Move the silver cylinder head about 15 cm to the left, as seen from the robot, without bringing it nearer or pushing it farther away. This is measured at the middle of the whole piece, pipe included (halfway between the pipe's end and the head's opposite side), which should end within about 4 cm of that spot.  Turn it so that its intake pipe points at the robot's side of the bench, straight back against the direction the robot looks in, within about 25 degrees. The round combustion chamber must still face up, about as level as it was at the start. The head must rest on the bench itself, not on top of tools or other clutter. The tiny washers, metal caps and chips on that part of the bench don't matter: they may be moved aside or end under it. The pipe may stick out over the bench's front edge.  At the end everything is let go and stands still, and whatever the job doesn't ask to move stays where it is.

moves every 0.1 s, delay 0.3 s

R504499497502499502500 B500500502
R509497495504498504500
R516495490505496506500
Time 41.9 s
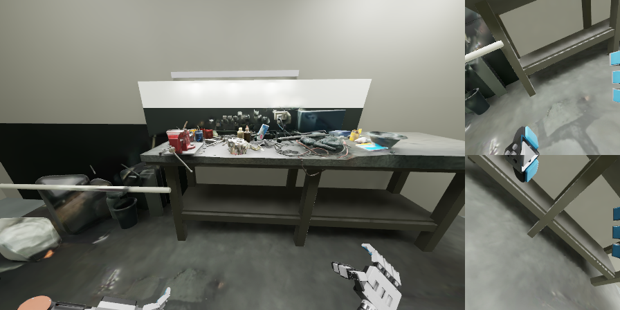C521 R626673357489572569401495490142e620642255 L394697338475537589597504525145e378648251 E500521

R520493486506495508500
R530488478508493509500
R537484472510492510500
R545480465509491509500
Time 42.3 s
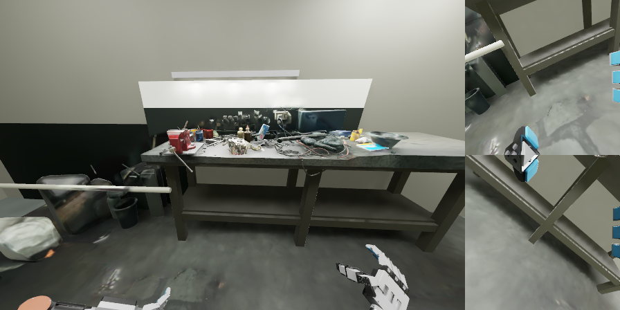C521 R630671354480565573402488484141e627642249 L394697338475537589597504525145e378648251 E500521

R549477461508490508500
R551475460505491505500
R551474461503491502500
R551472463501491500500
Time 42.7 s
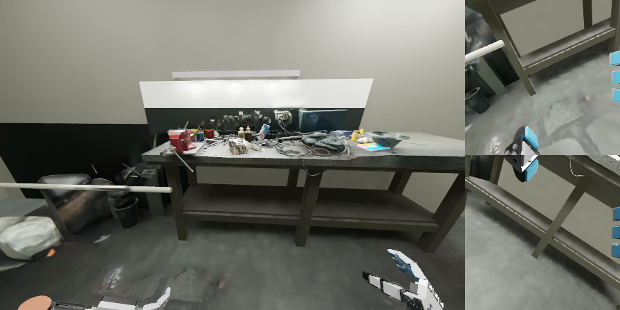C521 R646663341461549578408477468141e648635234 L394697338475537589597504525145e378648251 E500521

R551472464499492498500
R552469467498491495500
R552468471497491492500
R551464477495491490500
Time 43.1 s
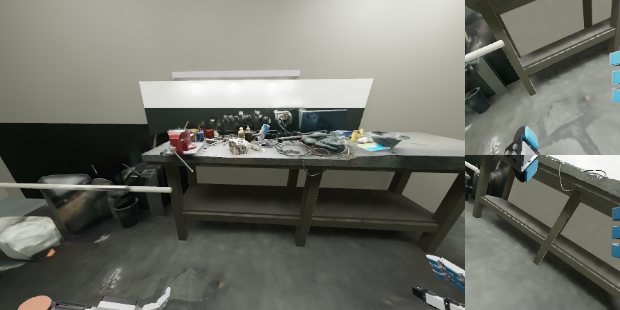C521 R667651324448543574415475455141e669615219 L394697338475537589597504525145e378648251 E500521

R551460481494491488500
R548455487494491486500
R545452493493490484500
R539447501492489483500
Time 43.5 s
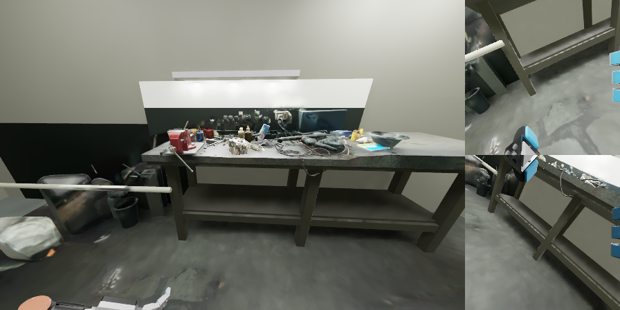C521 R688635312444552564419481444140e683586216 L394697338475537589597504525145e378648251 E500521

R533444507492489482500
R523444515492488481500
R516443520492487480500
R509440525493487480500
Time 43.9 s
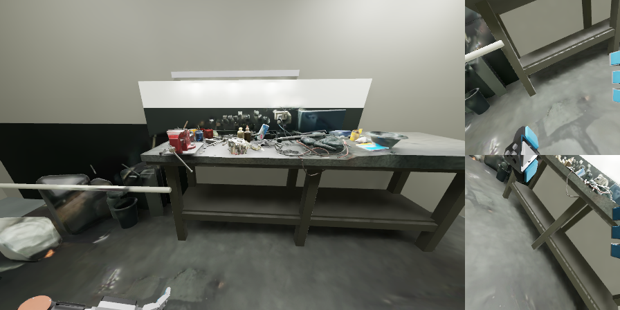C521 R707613309449569551425493434141e685556231 L394697338475537589597504525145e378648251 E500521

R502439529494488481500
R493441533495488482500
R486443535495487482500
R480450533495488484500
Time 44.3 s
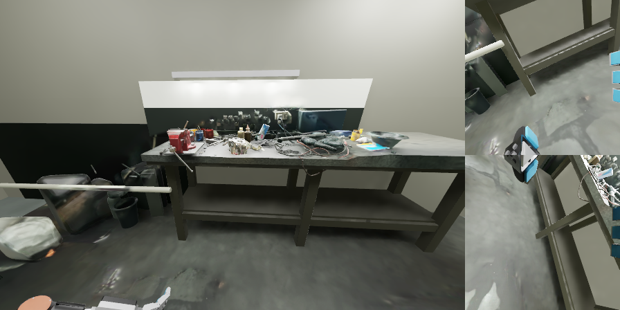C521 R714588318463587533438503421140e678539251 L394697338475537589597504525145e378648251 E500521

R476457530496489485500
R476466526496490488500
R478474522497492490500
R482481517498494492500
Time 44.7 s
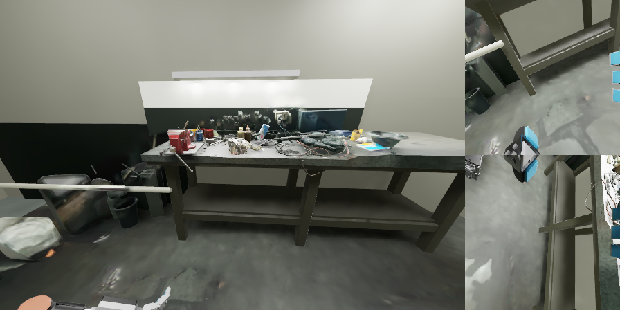C521 R707565332480596520455509411140e670528258 L394697338475537589597504525145e378648251 E500521

R485485513498495494500
R492493507499497497500
R498499502
hold
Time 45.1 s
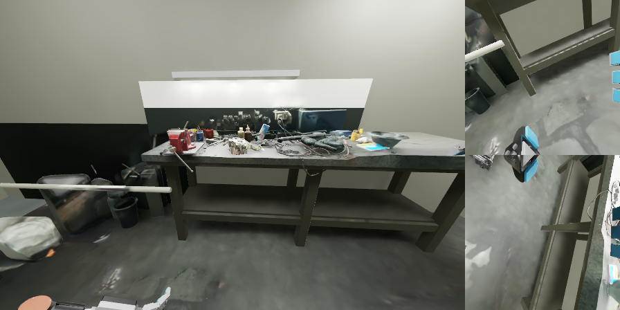C521 R699554341491599514466511406140e664524262 L394697338475537589597504525145e378648251 E500521

hold
E310501
E310501
E352501
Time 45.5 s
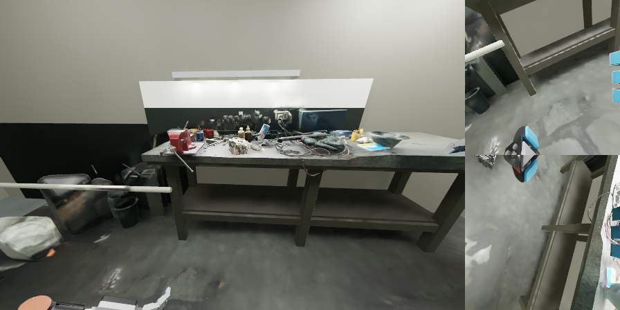C521 R698553342493599513468511406140e664524262 L394697338475537589597504525145e378648251 E496521

E423500
E479500
hold
hold
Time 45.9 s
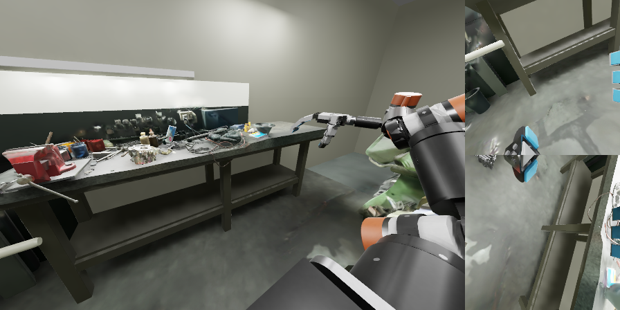C521 R600553438486599507529511405140e619523354 L355697258428537558564504577145e393648178 E466521

B504502505
B508505510
B512507514
B516510516
B517511519
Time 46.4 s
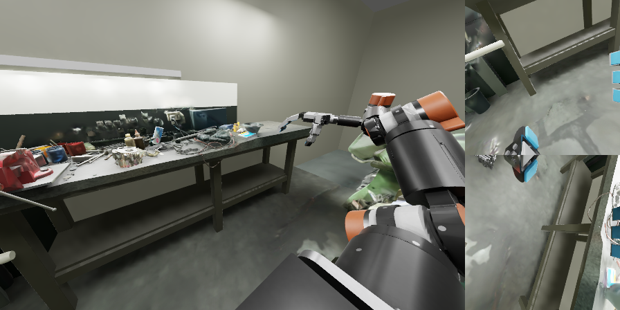C521 R592553442486599506533511406140e613524359 L355697252425537555561504579145e395648173 E462521

B518512520
B518512521
B518512521
B518511521
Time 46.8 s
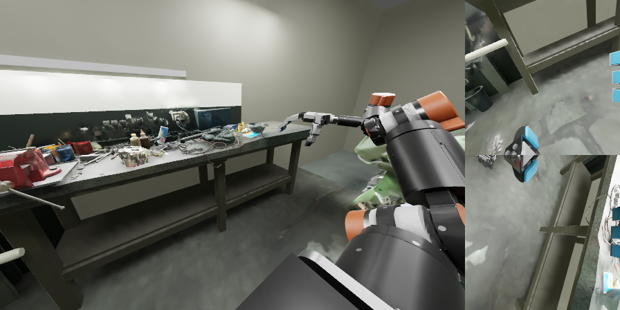C521 R592553442486599506533511406140e614524358 L355697252425537555561504579145e395648174 E462521

B517511521
B517511521
B517511521
B518512521
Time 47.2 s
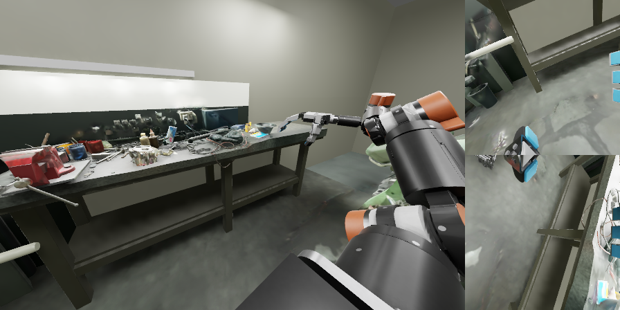C521 R592553442486599506533511406140e614524358 L355697252425537555561504579144e395648174 E462521

B518512521
B518512521
B518512521
B518511521
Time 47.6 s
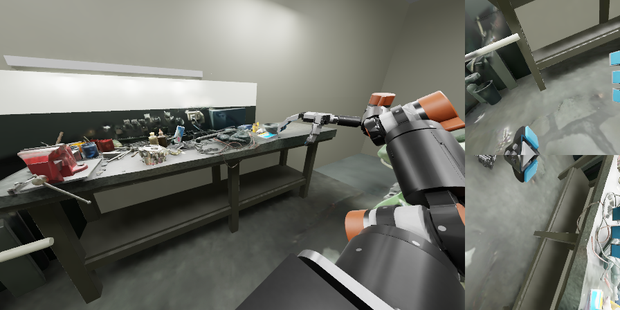C521 R592553442486599506533511406140e614524358 L355697252425537555561504579144e395648174 E462521

B518511521
B518511521
B518511521
B518511521
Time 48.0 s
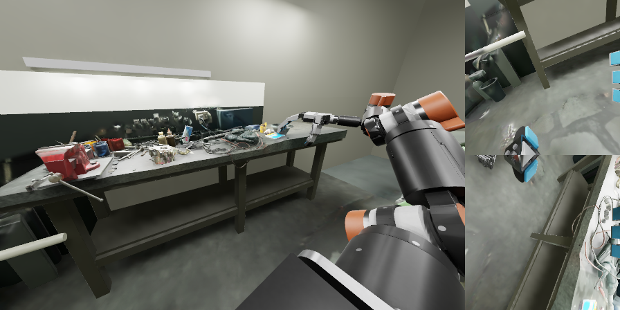C521 R592553442486599506533511406140e614524358 L355697252425537555561504579144e395648174 E462521

B518511521
B517512520
B517512520
B517512521
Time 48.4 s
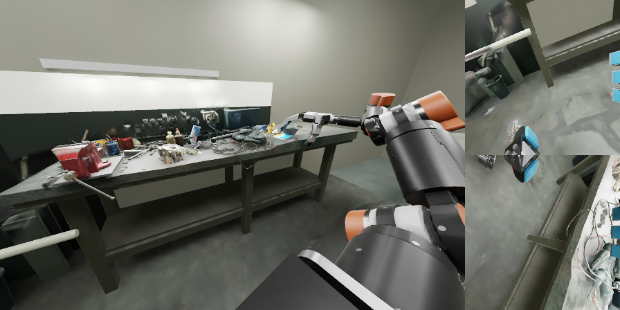C521 R592553442486599506533511406140e614524358 L355697252425537555561504579144e395648174 E462521

B518511521
B518511521
B518511521
B518511521
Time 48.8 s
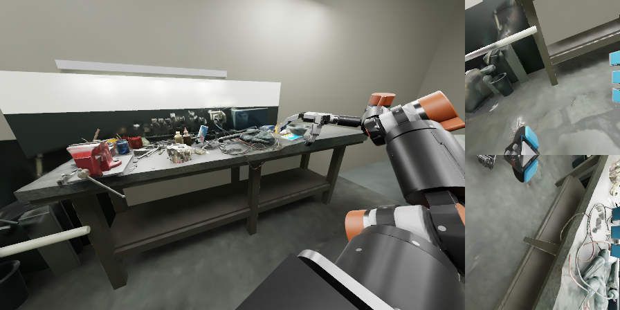C521 R592553442486599506533511406140e614524358 L355697252425537555561504579144e395648174 E462521

B518511521
B518511521
B518511521
B518511521
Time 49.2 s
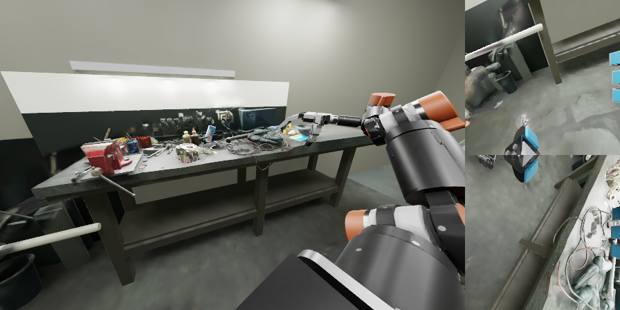C521 R592553442486599506533511406140e614524358 L355697252425537555561504579144e395648174 E462521

B518511521
B518511521
B518512521
B518512521
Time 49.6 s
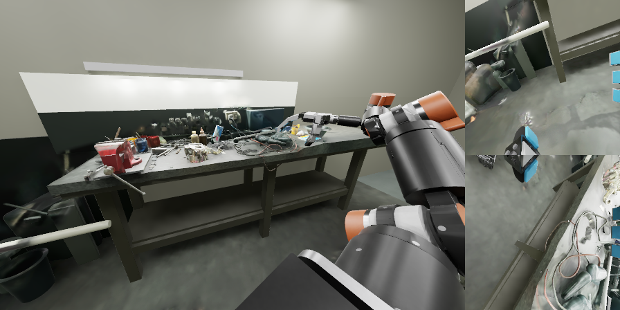C521 R592553442486599506533511406140e614524358 L355697252425537555561504579144e395648174 E462521

B518512520
B518511521
B518511521
B518511521
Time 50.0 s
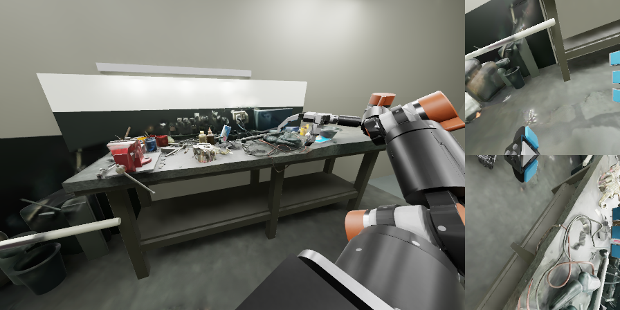C521 R592553442486599506533511406140e614524358 L355697252425537555561504579144e395648174 E462521

B518511521
B518511521
B518511521
B518511521
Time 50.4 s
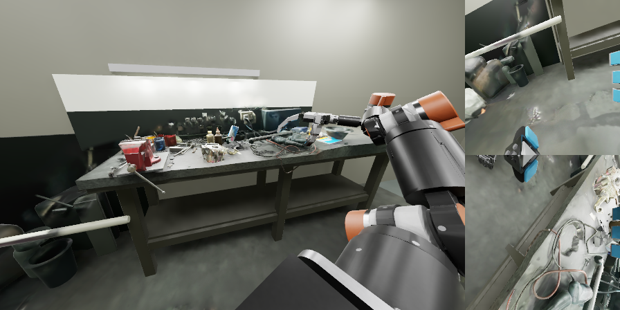C521 R592553442486599506533511406140e614524358 L355697252425537555561504579144e395648174 E462521

B517511521
B517511521
B518511521
B518511520
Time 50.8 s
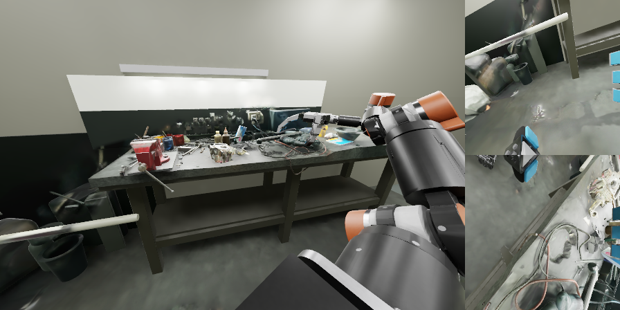C521 R592553442486599506533511406140e614524358 L355697252425537555561504579144e395648174 E462521

B518511520
B518511521
B518511521
B518511521
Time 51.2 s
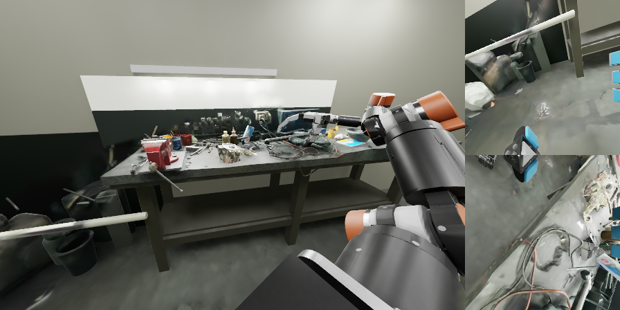C521 R592553442486599506533511406140e614524358 L355697252425537555561504579144e395648174 E462521

B518511521
B518511521
B518511521
B518511521
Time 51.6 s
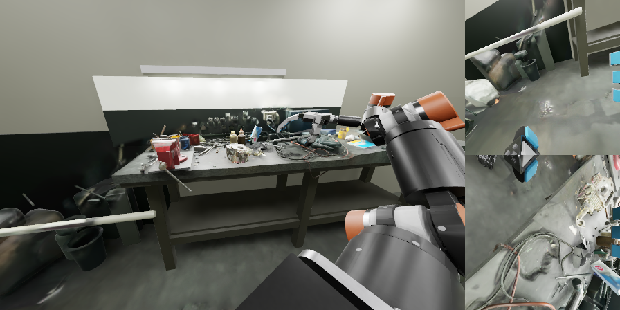C521 R592553442486599506533511406140e614524358 L355697252425537555561504579144e395648174 E462521

B518511521
B518511521
B518511521
B518511521
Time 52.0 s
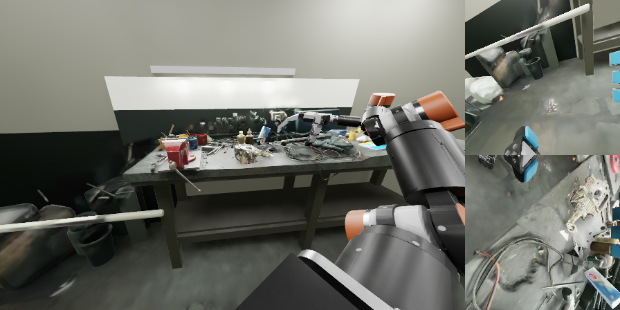C521 R592553442486599506533511406140e614524358 L355697252425537555561504579144e395648174 E462521

B518511521
B518511521
B518511521
B518511521
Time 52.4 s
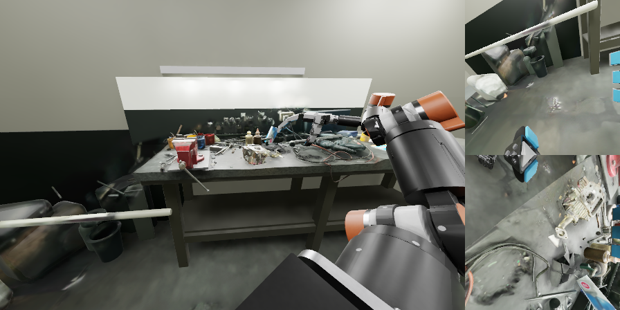C521 R592553442486599506533511406140e614524358 L355697252425537555561504579144e395648174 E462521

B518510521
B518510521
B518510521
B518511520
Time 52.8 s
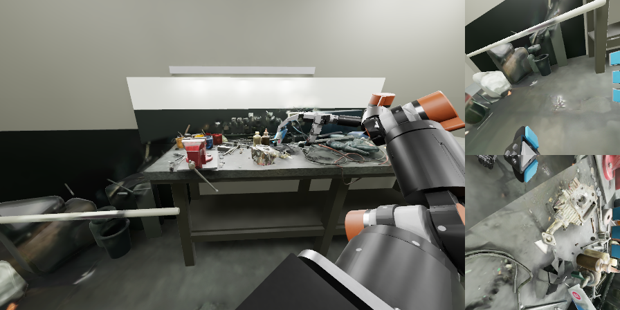C521 R592553442486599506533511406140e614524358 L355697252425537555561504579144e395648174 E462521

B518511521
B518511520
B518511521
B514508516
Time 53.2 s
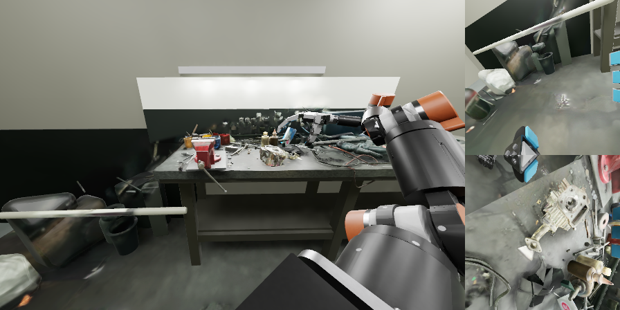C521 R592553442486599506533511406140e614524358 L355697252425537555561504579144e395648174 E462521

B510505511
B506503507
hold
hold
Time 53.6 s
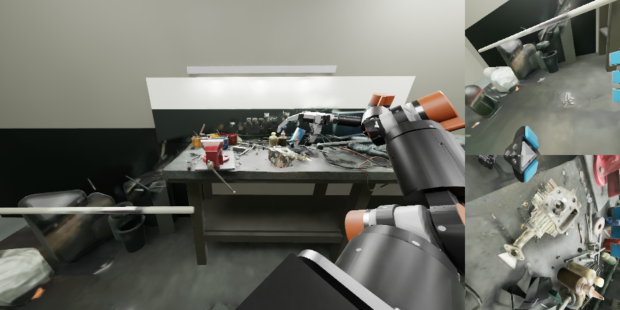C521 R592553442486599506533511406140e614524358 L355697252425537555561504579144e395648174 E462521

hold
hold
hold
R496506501
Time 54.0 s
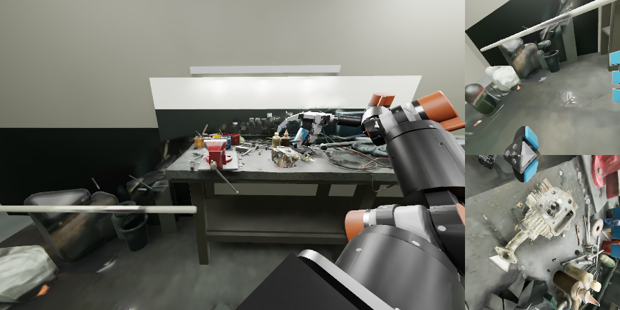C521 R592553442486599506533511406140e614524359 L355697252425537555561504579144e395648174 E462521

R492513502
R491520501499500501500
R491525501
R494522501
R498517500
R500509500
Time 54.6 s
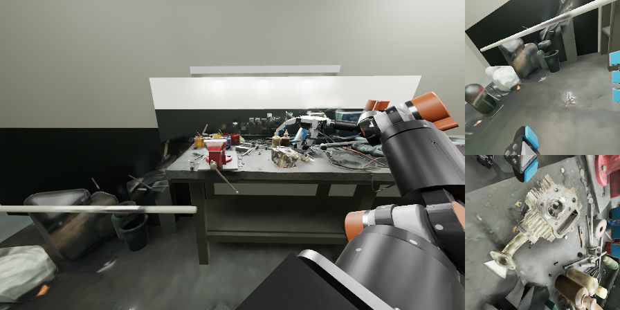C521 R589560443485599506533511406140e611524360 L355697252425537555561504579144e395648174 E462521

R500502500
hold
hold
R499504501
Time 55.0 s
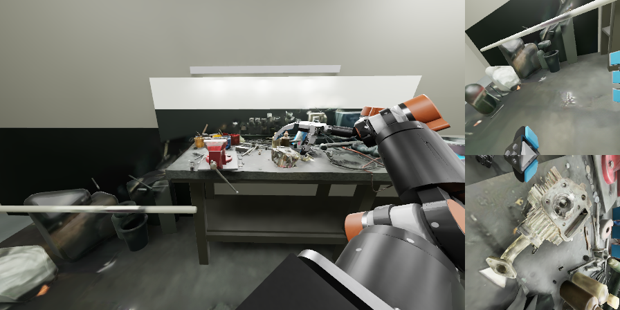C521 R588566443485599506533510406140e610526362 L355697252425537555561504579144e395648174 E462521

R499508501499500501500
R499509500
R499509500
R499509501
R499509501
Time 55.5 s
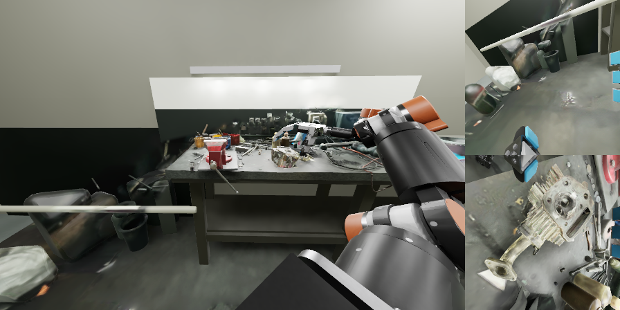C521 R587568443485599505533510406140e610526363 L355697252425537555561504579144e395648174 E462521

R499509500
R499509500
R499509501
R499509501
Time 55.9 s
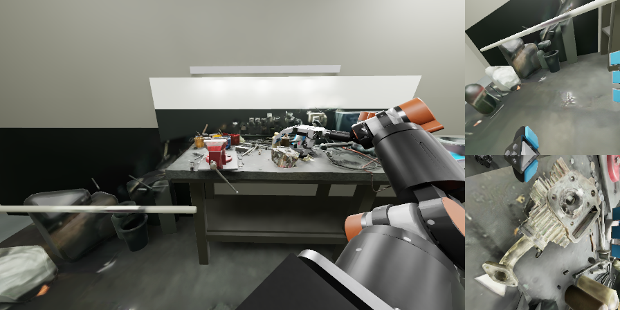C521 R587571444484599505533510406140e610528364 L355697252425537555561504579144e395648174 E462521

R498509500
R498509500
R499508500
R499507500
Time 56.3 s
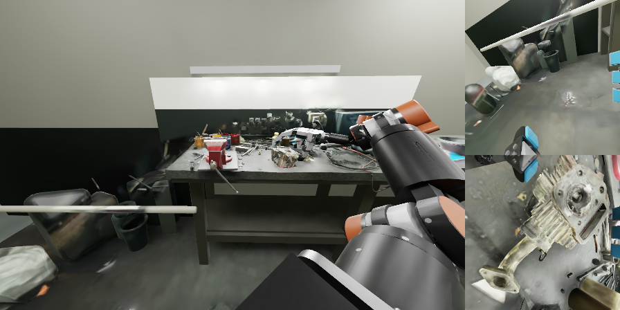C521 R587575444484599505533510406140e609529365 L355697252425537555561504579144e395648174 E462521

R499504500500500500465
R500501500500499500465
hold
hold
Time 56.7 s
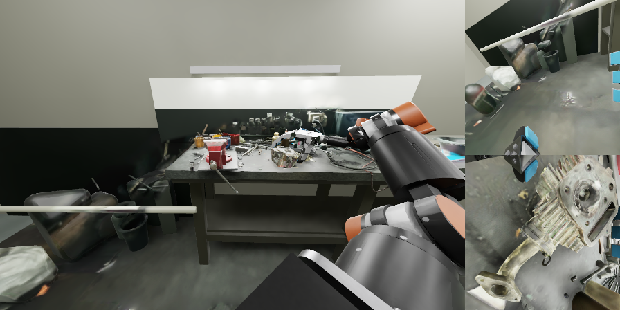C521 R586578444484599505533510406128e609530366 L355697252425537555561504579144e395648174 E462521

hold
hold
hold
hold
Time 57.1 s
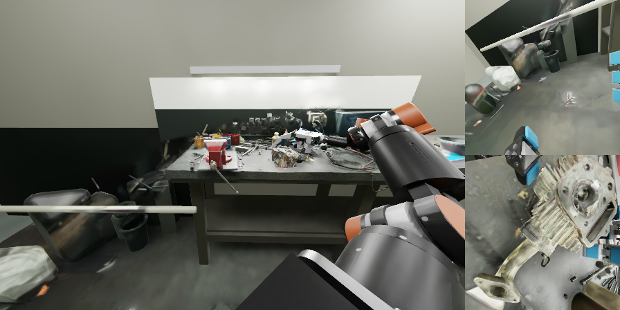C521 R586578444484599505534510406112e609530366 L355697252425537555561504579144e395648174 E462521

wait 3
R500493500500501500500
R499486500500502500500
R495485501500505500500
R493487501499509500500
R490489501499511500500
R489492501499513500500
R488494501499514500500
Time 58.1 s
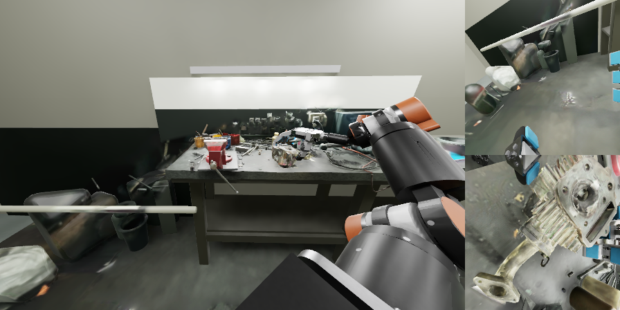C521 R585574444485599505527509404112e606526363 L355697252425537555561504579144e395648174 E462521

R486494501499515500500
R485495501499515500500
R485496501499515500500
R486497502498516500500
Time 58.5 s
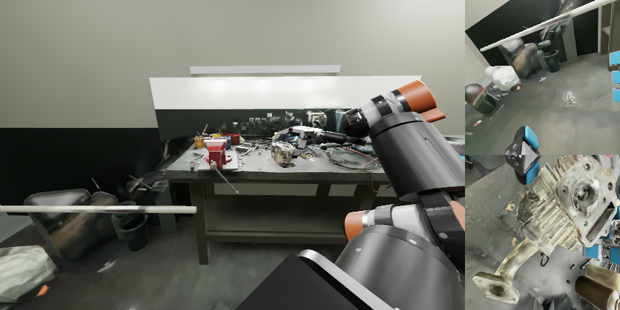C521 R581572445487599506507507400112e594516356 L355697252425537555561504579144e395648174 E462521

R485497502498515500500
R485497502499515500500
R485497502499515500500
R485498503499515500500
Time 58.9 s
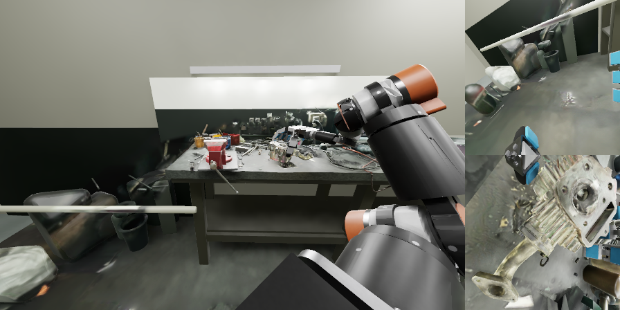C521 R576571447488599507482505402112e580509348 L355697252425537555561504579144e395648174 E462521

R485499503499515499500
R484499503499515499500
R484499503499515500500
R484499503498515500500
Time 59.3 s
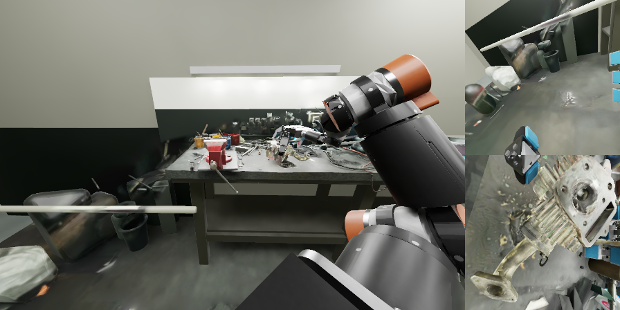C521 R571570448490599508459503409112e566508339 L355697252425537555561504579144e395648174 E462521

R484499504498515500500
R484499505499515499500
R484500505499515499500
R484500505499515499500
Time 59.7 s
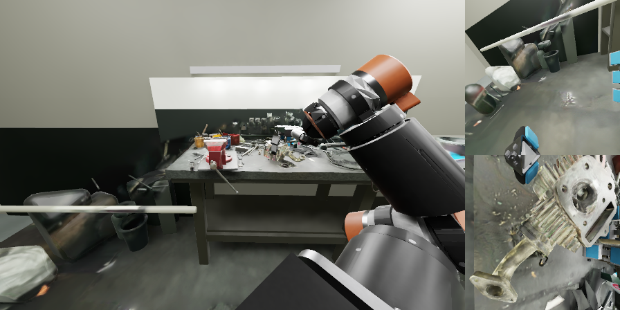C521 R565570450492599507438501421112e551512332 L355697252425537555561504579144e395648174 E462521

R484500505499515499500
R484500506499515500500
R484500506499515500500
R485501507499515499500
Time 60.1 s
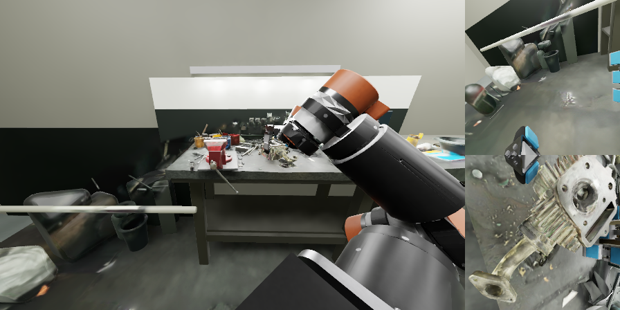C521 R559570452495600506421500439112e539520329 L355697252425537555561504579144e395648174 E462521

R485501507499515499500
R487502506499513499500
R490502506499512499500
R492502506499510500500
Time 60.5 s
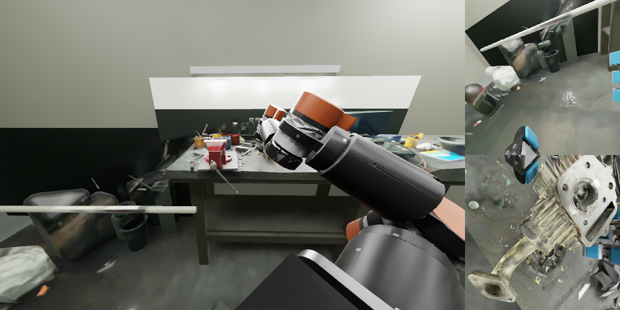C521 R553570455496600506409499459112e533530333 L355697252425537555561504579144e395648174 E462521

R494503506499508500500
R496505504500506499500
R498507503500504499500e511504518
R499504502e508499510
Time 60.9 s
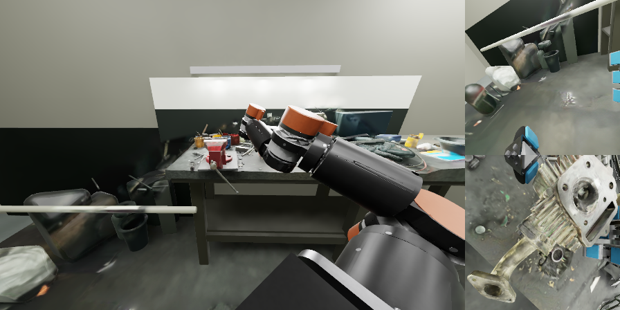C521 R548571457497600504403498475112e535537343 L355697252425537555561504579144e395648174 E462521

hold
hold
hold
hold
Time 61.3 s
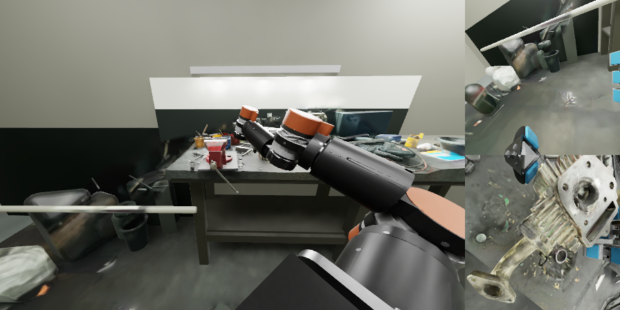C521 R548573458498600504402499480112e538539350 L355697252425537555561504579144e395648173 E462521

R500501500
R500502500
R500502500
R500502500
R500503500
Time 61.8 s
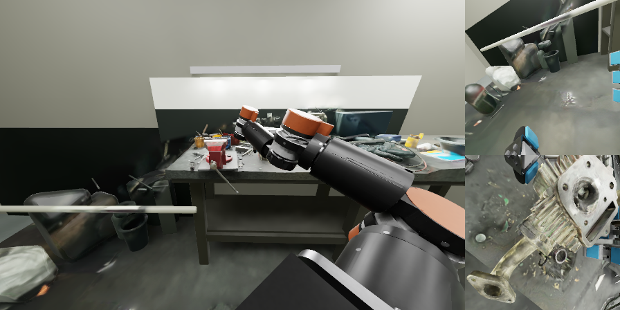C521 R548573458498600504402499480112e538539349 L355697252425537555561504579144e395648173 E462521

hold
R500501500
R500502500
R500503500
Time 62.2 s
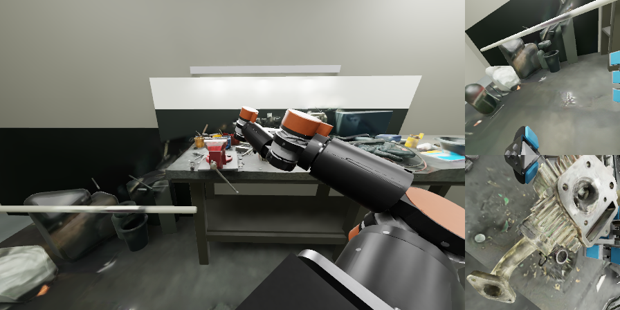C521 R548574458498600504402499480112e538539349 L355697252425537555561504579144e395648173 E462521

R500503500e503496502
R500502500e504496502
hold
R500501500
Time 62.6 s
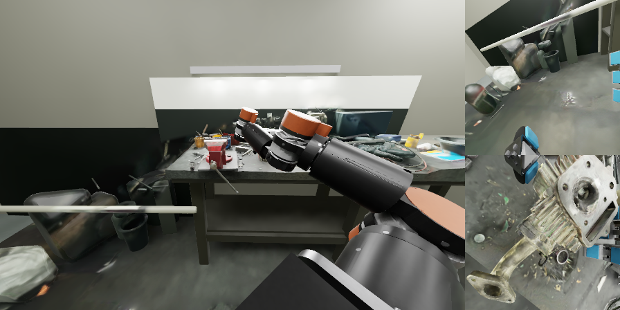C521 R548575458498600504402499480112e538539349 L355697252425537555561504579144e395648173 E462521

R500502500
R500503500
R500503499
R500500500
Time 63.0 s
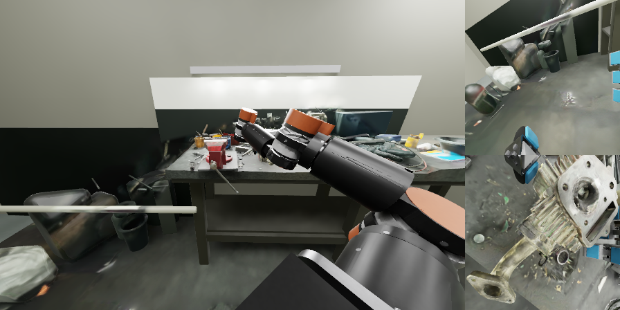C521 R548576458498600504402499480112e539539350 L355697252425537555561504579144e395648173 E462521

hold
hold
hold
hold
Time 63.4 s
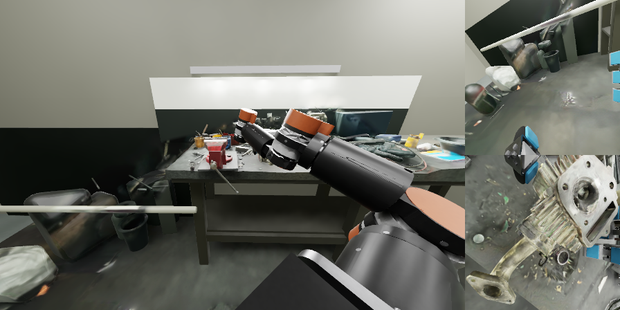C521 R548576458498600504402499480112e538539350 L355697252425537555561504579144e395648173 E462521

R500501500500500500538
R500501500500500500538
R500501500500500500515
hold
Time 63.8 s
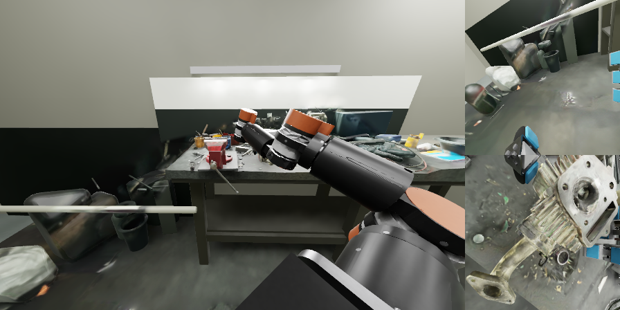C521 R548576458498600504402499480119e538539350 L355697252425537555561504579144e395648173 E462521

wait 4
R500493500
R500486499
R502477499501499500500
R503470499500498500500
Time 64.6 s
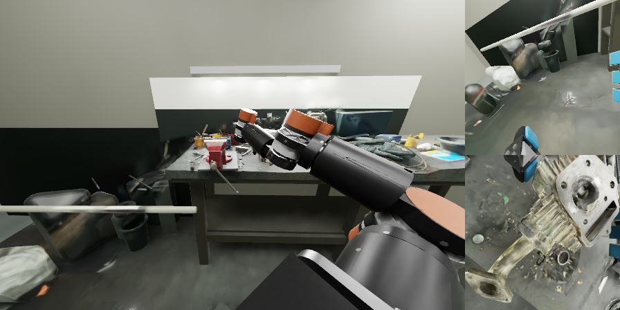C521 R548576458498600504402499480138e539538350 L355697252425537555561504579144e395648173 E462521

R506462497500496500500
R510456496501494501500
R513460492500495501500
R515466491500496501500e512472482
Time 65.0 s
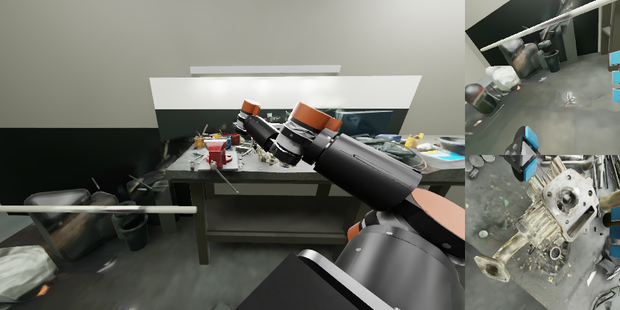C521 R549565458499600504403500477139e541533348 L355697252425537555561504579144e395648174 E462521

R513475493
R512483493
R507491496
R501497499
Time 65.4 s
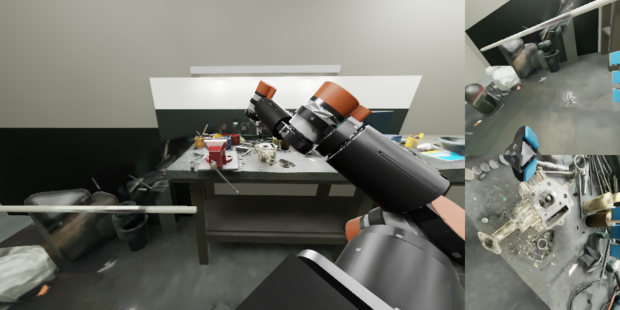C521 R554549455498600504404499471140e544522341 L355697252425537555561504579144e395648173 E462521

hold
hold
hold
hold
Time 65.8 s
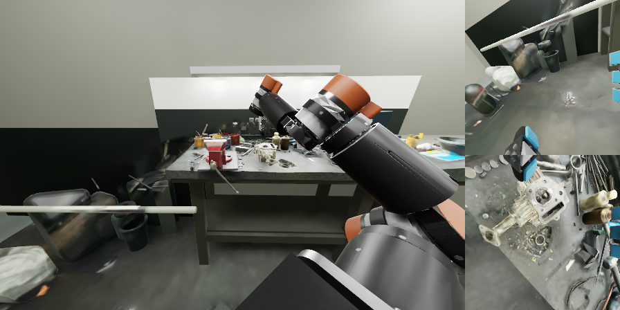C521 R557546453497600504404499470140e546519339 L355697252425537555561504579144e395648173 E462521

hold
hold
hold
hold
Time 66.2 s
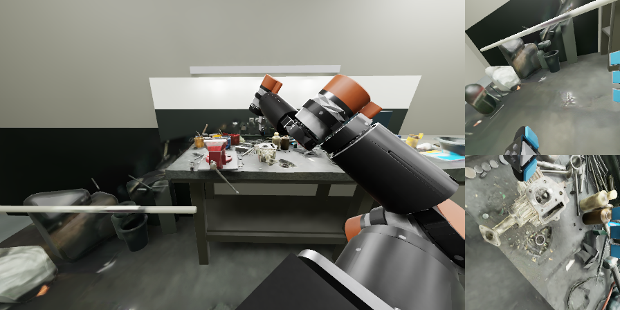C521 R557546453497600504404499470140e546519339 L355697252425537555561504579144e395648173 E462521

hold
hold
hold
hold
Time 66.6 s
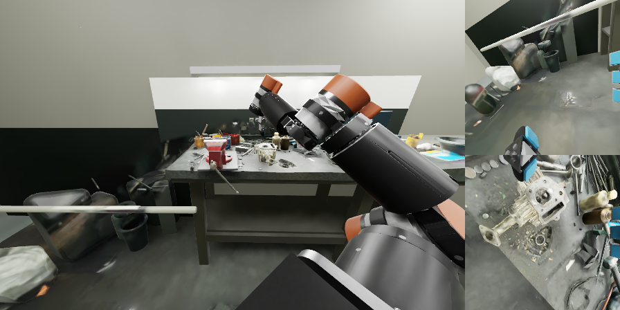C521 R557546453497600504404499470140e546519339 L355697252425537555561504579144e395648173 E462521

hold
hold
hold
hold
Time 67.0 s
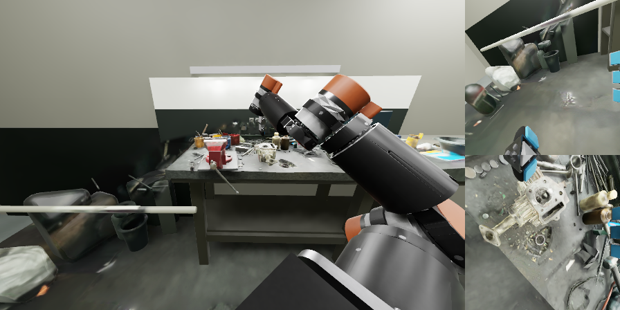C521 R557546453497600504404499470140e546519339 L355697252425537555561504579144e395648173 E462521

done
